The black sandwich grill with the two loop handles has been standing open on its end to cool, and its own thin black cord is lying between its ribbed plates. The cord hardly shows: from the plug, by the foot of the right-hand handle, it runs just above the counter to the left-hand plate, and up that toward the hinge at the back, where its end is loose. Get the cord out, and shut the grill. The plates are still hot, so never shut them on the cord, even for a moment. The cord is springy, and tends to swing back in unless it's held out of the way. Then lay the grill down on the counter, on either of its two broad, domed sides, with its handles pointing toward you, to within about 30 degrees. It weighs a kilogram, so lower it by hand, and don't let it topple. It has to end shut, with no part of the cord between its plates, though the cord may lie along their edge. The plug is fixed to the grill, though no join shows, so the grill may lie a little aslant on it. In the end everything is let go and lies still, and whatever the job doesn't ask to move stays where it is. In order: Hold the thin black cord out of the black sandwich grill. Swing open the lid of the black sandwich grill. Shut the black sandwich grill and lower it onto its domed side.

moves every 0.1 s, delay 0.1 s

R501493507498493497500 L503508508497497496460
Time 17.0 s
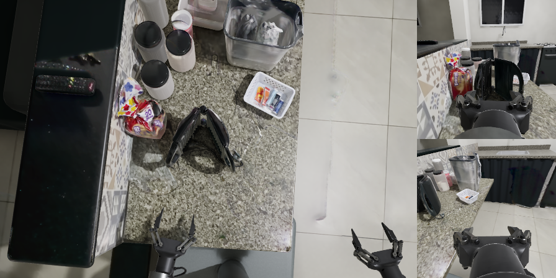C583 R614786227482557580598502520090e621718078 L478787237520528594598501479089e448733086

R501486513495487494500 L505515517495494491460
R503480519496484491500 L507517521495492489460e495532520
R502479521496483491500e553482535 L507519521494492490469e490530522
R503481520495483492500e553476540 L510519520494494490480
R502483519495483491500 L509518521495493490491
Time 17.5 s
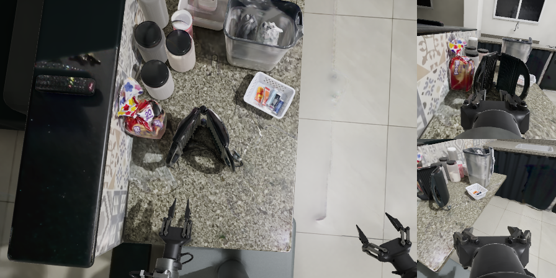C583 R614780233471566570591496541090e638714089 L480795245513534593598484492034e448745093

R502483519495484491500 L507519521494492490500e503529523
R501481520495483492500e538477545 L508519521494493489500e497527526
R493483525497483492500e537476551 L509518521495494490500
R484488528498483491500 L507519520494493490500
R474493527499485493500 L507517518494493491500e501521524
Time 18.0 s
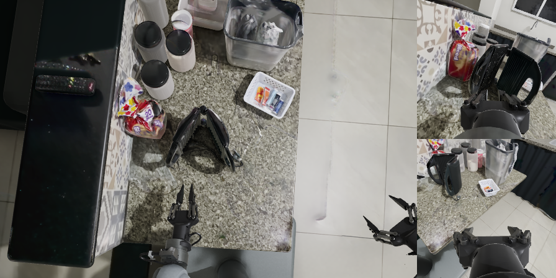C583 R613771244463576553573488568090e658704113 L484806256508543590593464509029e452760105

R471494528501487494500 L505513516496494493500e490516524
R471495527501488495500 L507512514497496494500
R471495527501488495500 L506513513496496493500
R470496527502488495500 L505514513496495493500e498513520
R469496526502488495500 L503513514496495494500e491512523
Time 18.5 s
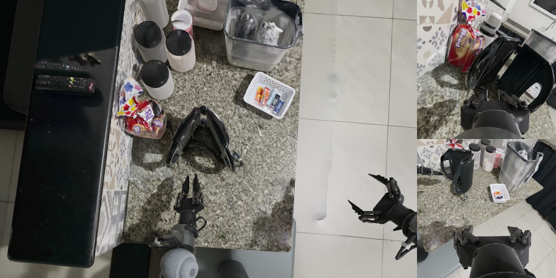C583 R599770257460579546556481581090e666701137 L486812264504549587586453522029e454768114

R481496517501493497500 L504508508497498497500
R481496517501493497500 L504508508498498496500
R477496521501491495500 L505512511496496494500e497509518
R472496524501489495500 L504513513496495494500e494510522
R479496517501492497500 L504506509498498497500
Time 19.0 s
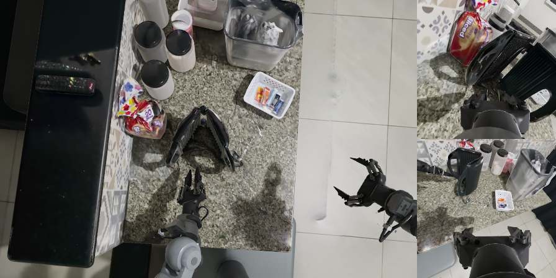C583 R588768266459582541542477588090e668699156 L488817269503553585579447530029e452772122

R484497514501494498500 L503508506498498497500
R485497513501494498500 L503507506498497496500
R485497513501494497500 L502507506498497497500e489503514
R487497511501495498500 L501505506498498498500e483501515
R489497509501497499500 L502504505499500499500
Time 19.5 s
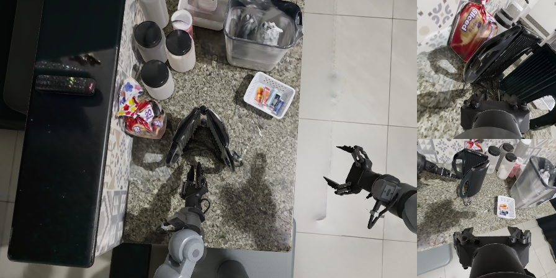C583 R582768272459583538533475591090e667697168 L489820272503556583575444535029e451775128

R492497507501497499500 L502504503499499498500
R494498506 L501504502
R494498506500498499500 L501502502e490500508
R494498505500498499500 L500503502499499499500e488499509
R494498505501498499500 L501503502499499499500
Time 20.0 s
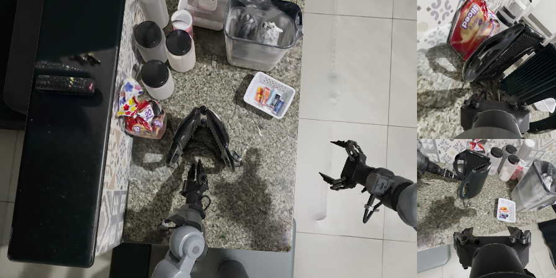C583 R578767275459583537529474592090e666695174 L489821274503557582573443537029e448775131

R495498505501498499500 L501503502
R497498503e498491506 L502502501
R498498502e499492503 L502501500e496500503
R500498502 Le495499503
hold
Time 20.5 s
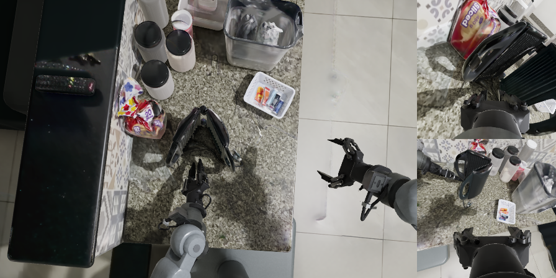C583 R577767276459584536527473592090e665693176 L490822274503557582573442538029e447776133

hold
hold
L501509512500500499500
L501516523
L500519528499501500500
L501519525e499507527
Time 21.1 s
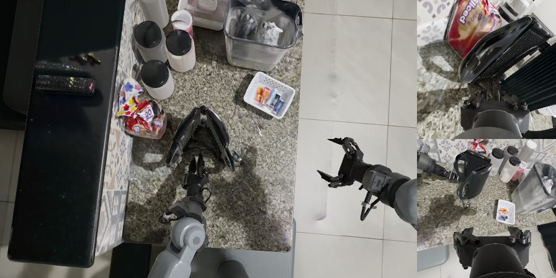C583 R577767276459583537527473592090e665693176 L490827281504557582573442537029e448778139

L500511515
L500510512
L501510513
L500510514
L500506508e495500510
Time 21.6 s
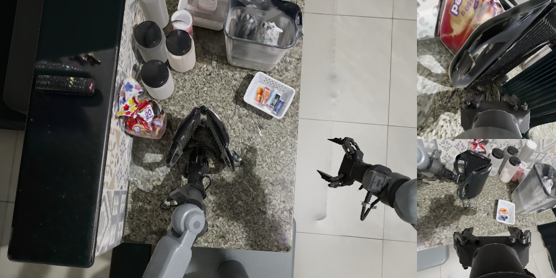C583 R577767276459583537527473592090e665693176 L490832289504558582573442537029e448780148

L500505506e494499509
L500505506
L500506507
L500505507
L501504506
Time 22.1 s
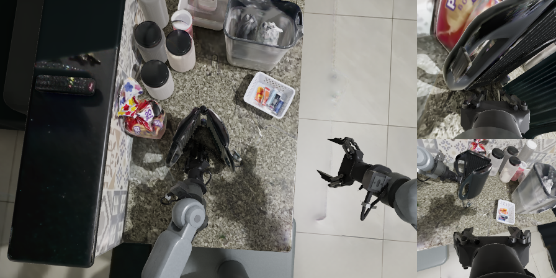C583 R577767276459583537527473592090e665693176 L490835292504558582573443537029e448780152

L501504506
L501503505e495499508
L500502502e494498505
hold
hold
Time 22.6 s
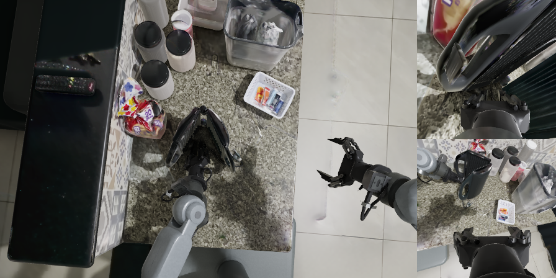C583 R577767276459583537527473592090e665693176 L491836294504558582573442537029e447780154

hold
L499501500500500500471
L499501500500500499471
L500500500500500500483
hold
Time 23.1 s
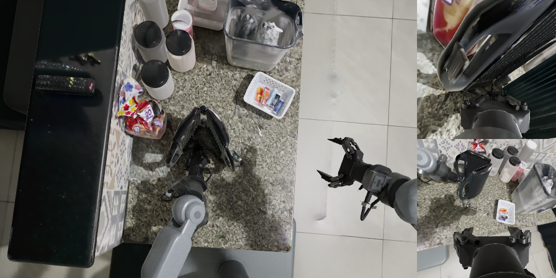C583 R577767276459583537527473592090e665693177 L491836294504558581572442537003e447780154

hold
hold
R485501504500499500500 L500497494
R471502508501499501500 L499494488
R463503508501497501500 L498493484
R463504506501497501500 L498493485
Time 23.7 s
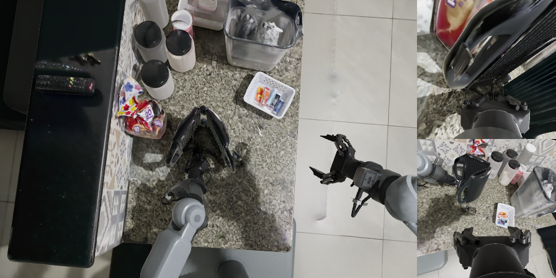C583 R570767278458583537527472592090e663692182 L491835291504558581573442537003e446779151

R463503508501498502500e487489529 L499493484
R462503507501498502500e485486530 L499494483
R465503509502497500500 L500494482
R463503508502497501500 L501495481
R463504507501497501500 L502495480
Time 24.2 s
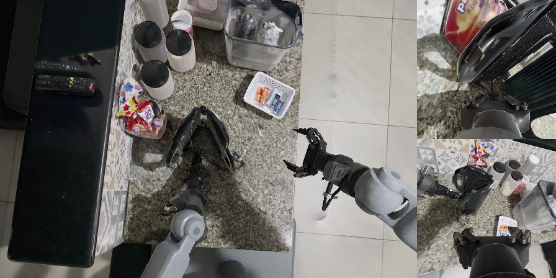C583 R551768284454580539525470592090e655688197 L490832282504558582573442537003e443777143

R462504507501497501500e478486530 L504496479
R462503508501498501500e476482530 L506497478
R464503508502497500500 L507498477
R463502508502497501500 L507498477501501499498
R463504508501498502500e473490526 L508497478
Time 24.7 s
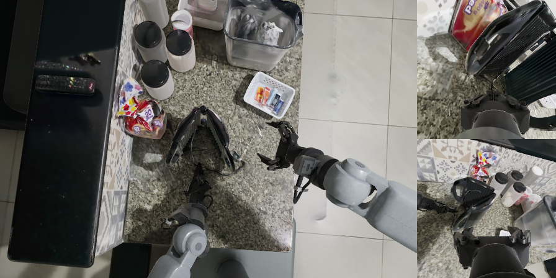C583 R534769288451578539523468592090e646685210 L492830272504557582572442537003e442774136

R462503508501498502500e471485526 L509498478501502500498
R465504508502497500500 L511497479502503500498
R463503508502497500500 L512499479502504499498
R462504507501498501500 L513499479503504499498
R461503507501498502500e467490521 L513499480504504500498e499491483
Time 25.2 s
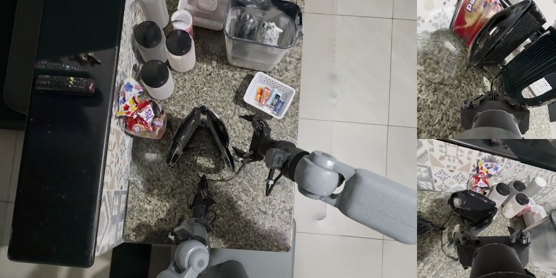C583 R515770293447575540521466592090e631682222 L496829262508553585574440531003e439770127

R462503507501497502500e465487520 L515500479504505499498e499491484
R465503509502497500500 L515500479503505499498
R464503509502498500500 L515501480503505499498
R462504507502498501500 L516499481504506499498
R461503507502498502500e467500515 L515501481504506500498
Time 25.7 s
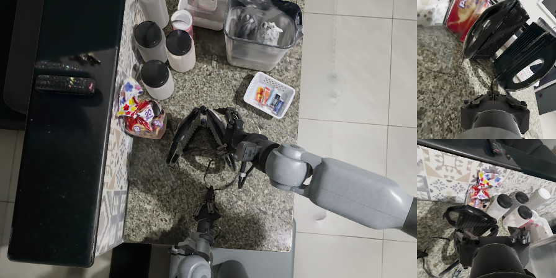C583 R497771298444572541519463591090e616681231 L504827253516545588575437519003e438766121

R461503507501498502500e466500513 L515503481504506499498
R463504508502497500500 L516503481504506499498
R465503507501497501500 L514503482503506500498
R476503502 L510503488502504499498
R481502502 L508502491502503499498
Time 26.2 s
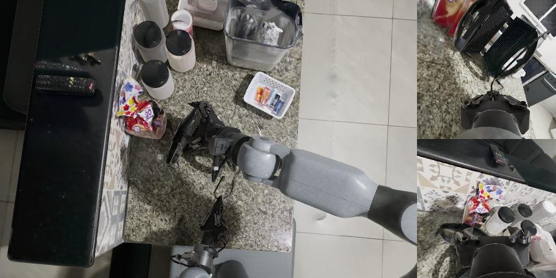C583 R481773302441570540517462591090e603682236 L511827246525538589575434507003e435763119

R481502503501499501500 L508503490501503500498
R481501502 L508503489501503500498
R485502502 L507502492501503500498
R488501502 L506503492
R490501500500499501500 L505503494501502500498
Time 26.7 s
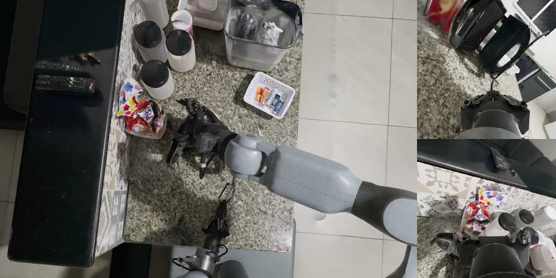C583 R473773304440569541517461590090e597684238 L514827243529536589575434502003e435762118

R492501499e498509502 L504503494
R493501500e498509502 L503504494500502500498
R493501500 L504502494
R495501500 L502503495
R498501499 L502503496
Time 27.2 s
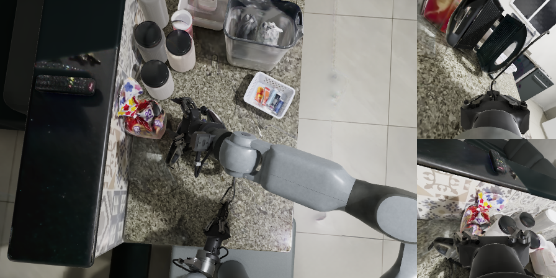C583 R470773305439568541517461590090e595687239 L515827242530534589575434500003e435762118

R499501498 L501502497
L501502498
L501502498
L501501499
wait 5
R501509499502501501500
R501518498503501503500
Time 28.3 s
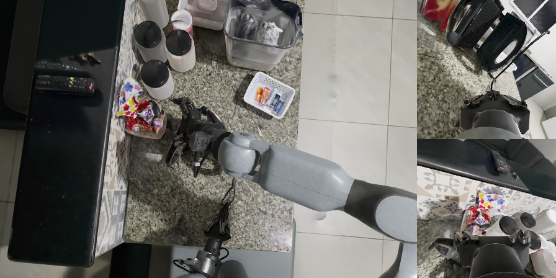C583 R470773304439568541517460590090e595688239 L515827241531535589575434500003e435762118

R504525495501502503500
R508526497501503503500
R513517492501504501500e515520498
R520512487499506499500e519514497
R523504484498507499500
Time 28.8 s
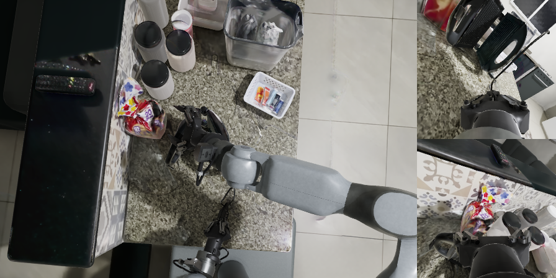C583 R473782301439564547523458588090e599696239 L515827241531535589575434500003e435762118

R527505483497508498500
R530506483496508497500
R531507485496509496500
R533507488496510496500e510486497
R533507489495510496500e507481497
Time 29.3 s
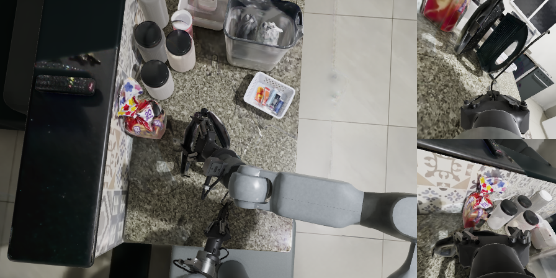C583 R484781294448568552534461585090e606696237 L515827241531535589575434500003e435762118

R533507494496510495500
R530506498497509496500
R524504500498507497500e501482498
R514501501499504498500e495477499
R512499503500504498500
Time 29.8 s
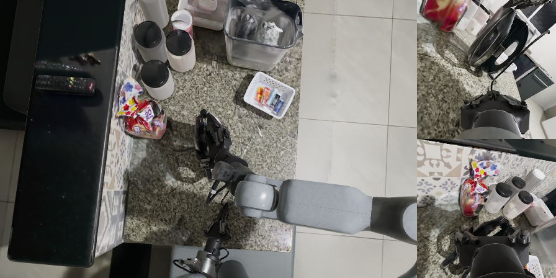C583 R496784291460574554544464582090e608689236 L515827241531535589575434500003e435762118

R512499503499505499500
R511500502499505499500e495486499
R511500503499504498500e493482499
R510499503500503498500
R509499503500504499500
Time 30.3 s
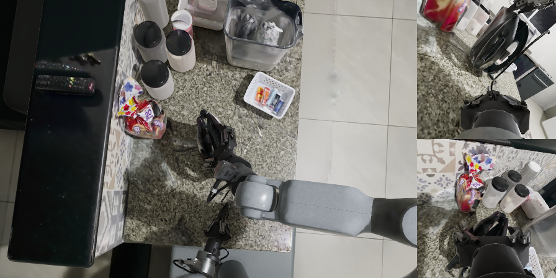C583 R500784291464576555549465580090e606683236 L515827241531535589575434500003e435762118

R509500503499504499500
R509500502499503499500e495488499
R507499503e495488499
R504499504
R502499503
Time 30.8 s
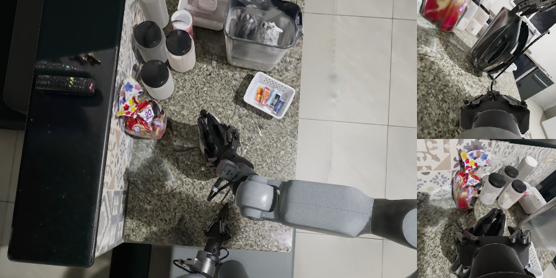C583 R503784291467577555552466578090e605680235 L515827241531535589575434500003e435762118

R502500502
R502500502
R502500502
R502500502
R502500502
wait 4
R503500500497507502500
R505501500494513504500
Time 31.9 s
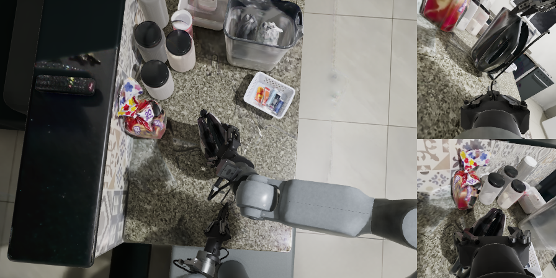C583 R504784291469577555556467576090e605680235 L515827241531535589575434500003e435762118

R503502500493514506500
R502502500493514506500
R502503500495514507500
R501504499496514509500
R501508496496513510500
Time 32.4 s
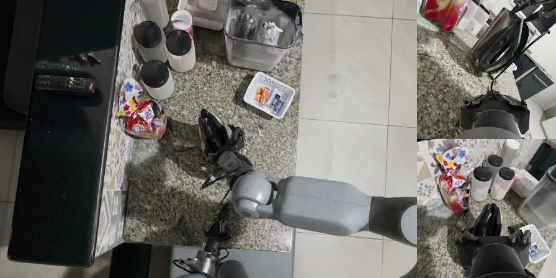C583 R506786291474580554577483562090e606686236 L515827241531535589575434500003e435762118

R502508496496513510500
R501510495496513510500
R501510496497512509500
R500510497499507506500
R499509499500503503500e504517499
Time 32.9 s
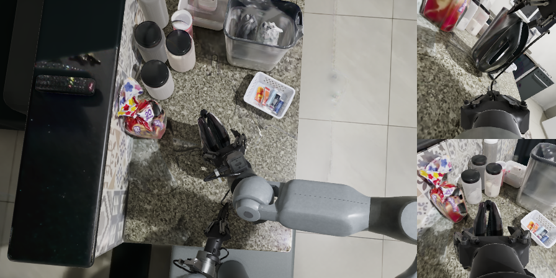C583 R506789291473578557589498545090e608693236 L515827241531535589575434500003e435762118

R499508500e503515500
R499508501500501501500
R499507502
R500507501501501501500
R500505500
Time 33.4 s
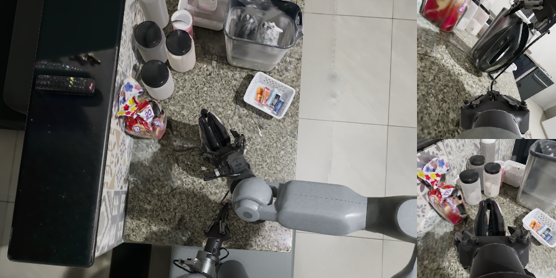C583 R505792292472576559590499543090e609698236 L515827241531535589575434500003e435762118

R500504498
R500502498
R499502498
R500502498
R500501498
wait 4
R500500500500500500460
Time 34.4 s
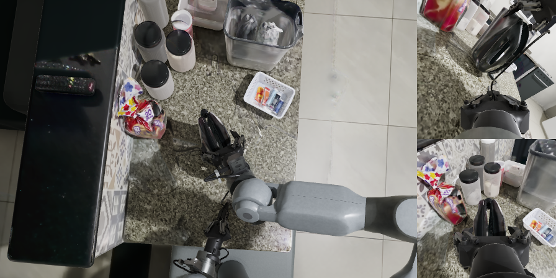C583 R505793291472576559590500543091e609699236 L515827241531535589575434500003e435762118

R500500500500500500460
R500500501500500500460
R500500501500500500460
R500500501500500500460
hold
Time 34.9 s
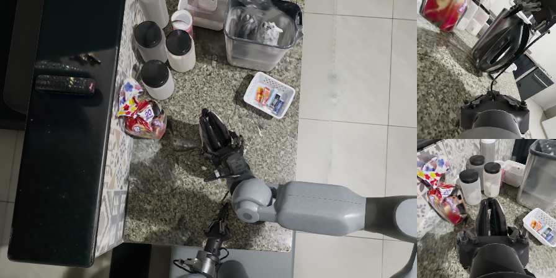C583 R505793291472576559590500543083e610699236 L515827241531535589575434500003e434761118

hold
R502496501499500502490 L498497499501501502498
R504492502498501504490 L497494498502502504498
R505489502498502505490 L496493497502503506498
R503486503498501506490 L495492497502503506498
R500484502498502509490 L491488497504505507498
R499483501498504511490 L488487496505506509498
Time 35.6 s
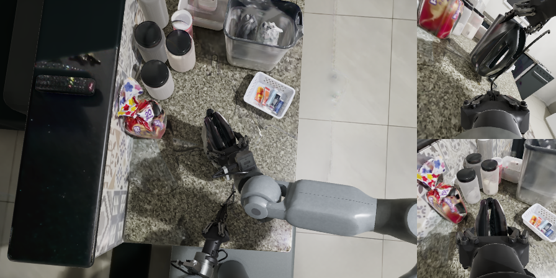C583 R509792290469578554591508541083e615699233 L513823240532533589581442492003e429758118

R498482500498506513490 L483485495506508510498
R497483499498507514490 L482483493507509510498
R497484498498507514490 L480482494508509511498
R497485496498507515490 L482482493508509511498
R498487495498507516490 L483483492507508511498
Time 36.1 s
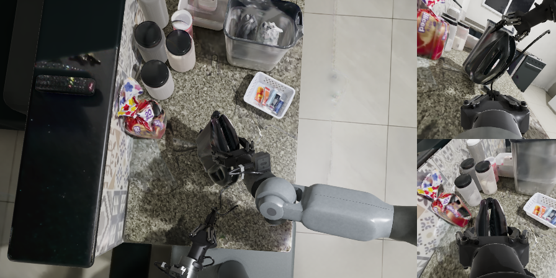C583 R511791287460575553591529528083e625704228 L504815237540529587588461473003e416748120

R499489494498507516490 L485485490507507510498
R501492492499508515490 L485486489507506510498
R502493491499508516490 L485488488507506510498
R502495491499507516490 L486489489507506510498
R504496493499507516490 L486491491507505511498e490479498
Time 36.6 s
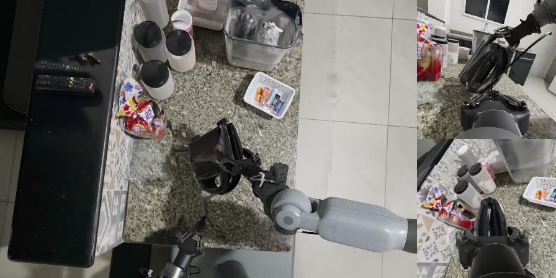C583 R514793281451567555585552513083e636712220 L497808231545526586589482459003e407736122

R507499497499506515490 L488493498507504512498e494487498
R509503499499505515490 L490496503507504513498
R513506502498505515490 L493496512507504514498
R516510504497505515490 L495496517507504514498
R520511506497504515490 L499491526507503514498
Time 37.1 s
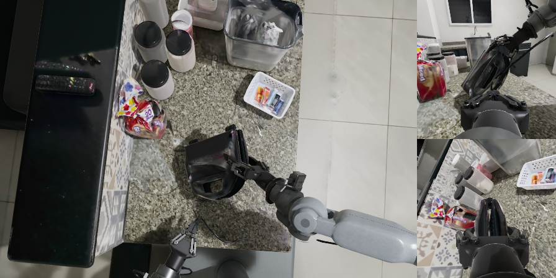C583 R520799279440557556570571502083e645720208 L493805234545526585587510451003e404733124

R522512506497503515490 L502489531507502514498
R523513507497503515490 L506487535507502514498
R523514508497503515490 L507490536506502514498
R522516509496503515490 L510494536506503513498
R520517509496503515490 L511499535506503513498
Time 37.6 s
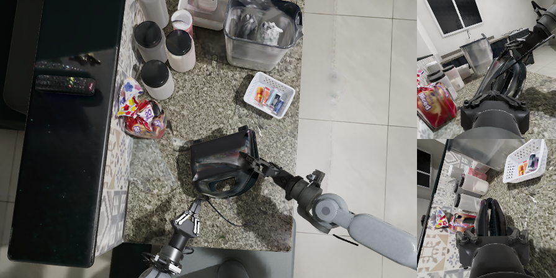C583 R529808280430546554551586494083e651725198 L494802249541528586579535450003e406740129

R512508508499502509490 L506502522503501508498e510520509
R511508508499502509490 L505505521502501509498
R512511508498502513490 L506509525503502513498
R508507508499502509490 L505504520503502508498
R504505508499501508490 L504508515502502507498
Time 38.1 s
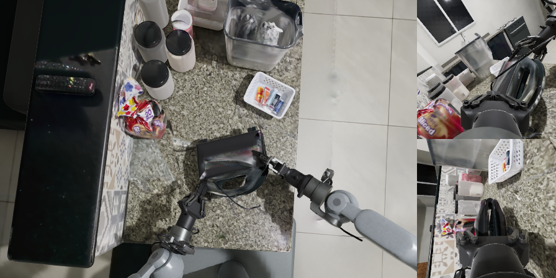C583 R537817281423535554532593485083e650731195 L498803263538530587569554451003e411752138

R503506508499501510490 L503512515502502509498
R504507507499501509490 L503512515502501508498
R500500507501501506490 L502508508501501504498
R499498507501501505490 L502507506500501504498
R499499507500500505490 L501507507500501505498
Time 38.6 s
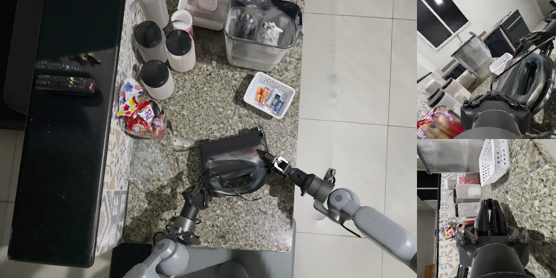C583 R540823282420528553522596482083e648736195 L500807268537532587561563451003e413757143

R499498507500500505490 L502507507501501504498
R499497506501501505490e496511497 L501507506501501503498
R499496506501501505490e496511496 L501507505500501503498
R499496506501501505490 L501505505500501503498
R499496507501500504490 L501505505500501503498
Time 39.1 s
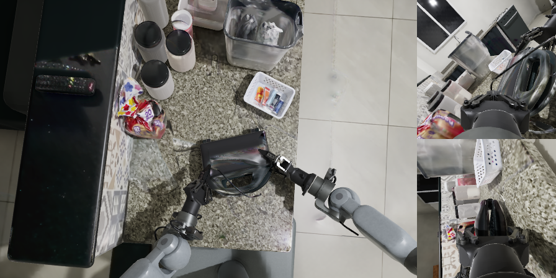C583 R541826282419525553516596479083e646740194 L501809272536533587556567451003e414759146

R499495507501500504490 L500506505501500503498
R498493507502501503490 L500504503
R497492506502501502490 L500503500
R497491506
R497490506
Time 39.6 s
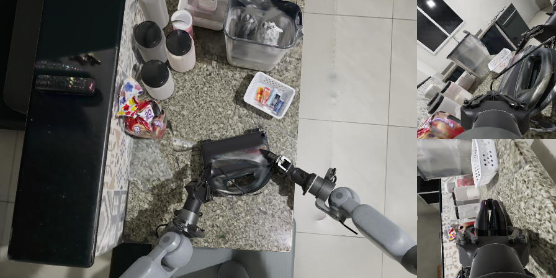C583 R541827282418523553514597478083e645741194 L501810273535533587554569452003e415760147

R497490506
R497490506
R497491506
R497492505
R497492504
R497493503
R497494502
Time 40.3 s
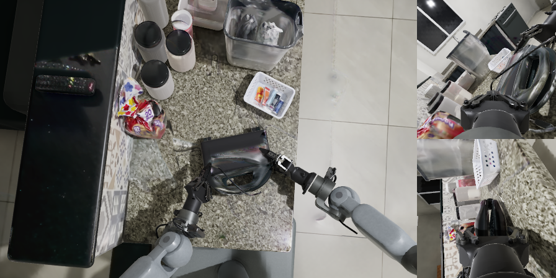C583 R541826283419523554514597479083e645741194 L501810273535533588554569452003e415760147

R498496501
R499498500
hold
hold
hold
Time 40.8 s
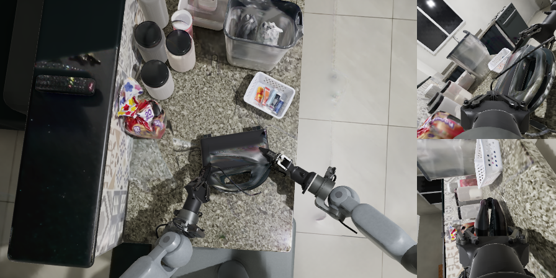C583 R541825283418522554513597480082e645741194 L501810273535533588554569452003e415760147

hold
R500502498501499494514 L500500500500500500540
R500505496501498488508 L500500500500500500540
R504508494500498487506 L500500500500500500539
R510514491499498489500 L500499500500500500519
R513515490498499492500 L494497488500500500507
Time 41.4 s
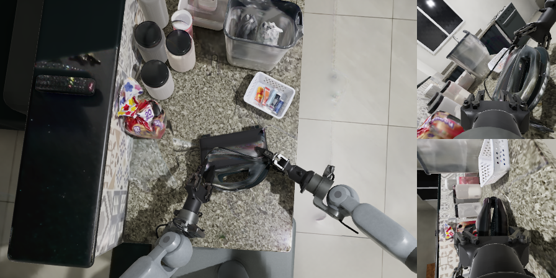C583 R539824283420530552524595483089e647737194 L501810273535533587554569452048e414758146

R516515491497500494500 L488495476
R520514489497501495500 L486496469499501499500
R523512487497501495500 L487495469
R528505484497500494500 L487497470497500495500
R532498482497500494500 L489500469494499490500
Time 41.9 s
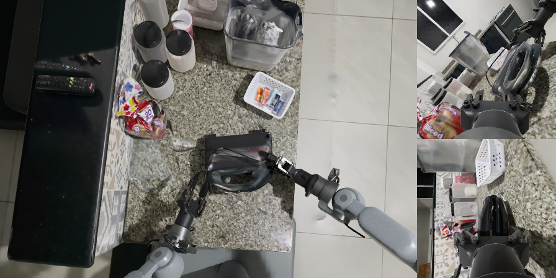C583 R544823279421535550528594480089e651733191 L494809259537534587556566450049e407748139

R534492483498501495500 L489501472493499489500
R531493483498501495500 L491502477494500490500
R526496485498501495500 L492501483496500491500
R517503488498500496500 L495501490497500495500
R517509488497500495500 L495502492497500497500
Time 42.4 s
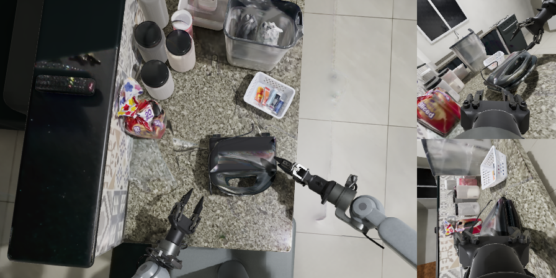C583 R553814275422536551530593480090e658725184 L491810248542535584566551445049e402738135

R518509487497500495500 L496501491498500496500e498492493
R518508488497500496500 L497501490498500495500e499493493
R517510489497501496500 L496502492497499496500
R515512490497501496500 L496501495498500497500
R514512490497501496500 L498499495
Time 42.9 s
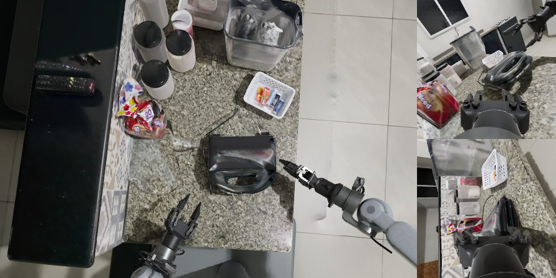C583 R557811272422537550531593480090e661721180 L489811244544536582570544444049e401734133

R514513490497500495500 L498501495499500498500
R514512490497500495500 L498501495498499498500
R514512491497501496500 L497501496498500498500
R512513492497501496500 L498499498
R510515492497500496500
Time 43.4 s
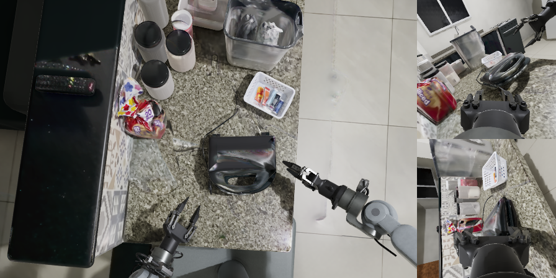C583 R559809271423539550532592479090e662719178 L488811242545536581571540443049e400732133

R509516493498500497500
R510517493498501497500
R510518493497501496500
R509518492497500496500
R506512494498500498500
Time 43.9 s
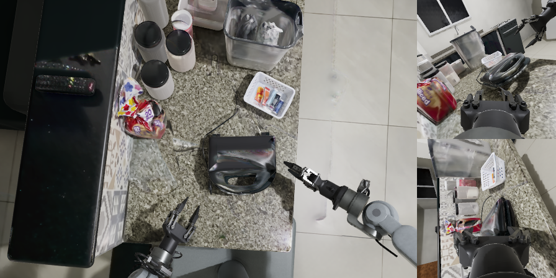C583 R560810270423540550533592478090e662719178 L488811242545536581571540442049e399732133

R504508496
R502504498
R502503499
R502502499
hold
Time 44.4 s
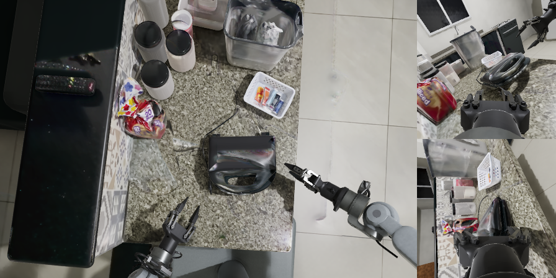C583 R561812269424542550535591477090e662719177 L488811242545536581571540442049e399732133

hold
hold
hold
hold
hold
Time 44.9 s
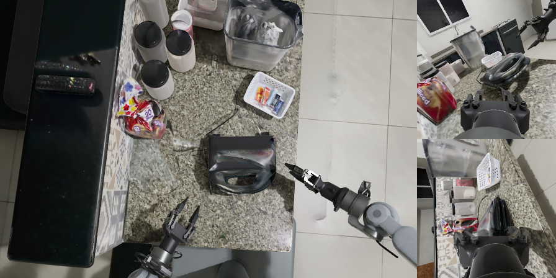C583 R561812269424542550535591477090e662719177 L488811242545536581571540442049e399732133

hold
hold
hold
hold
hold
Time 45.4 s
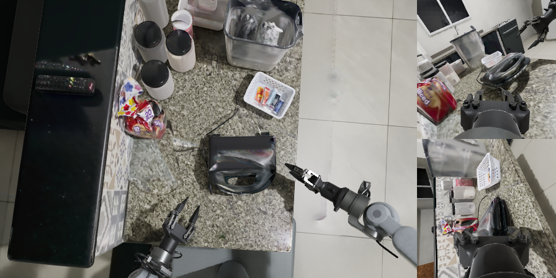C583 R561812269424542550535591477090e662719177 L488811242545536581571540442049e399732133

hold
hold
hold
hold
hold
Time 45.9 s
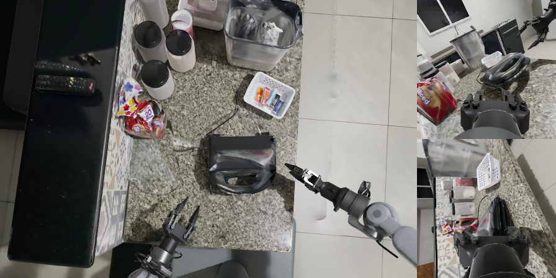C583 R561812269424542550535591477090e662719177 L488811242545536581571540442049e399732133

done
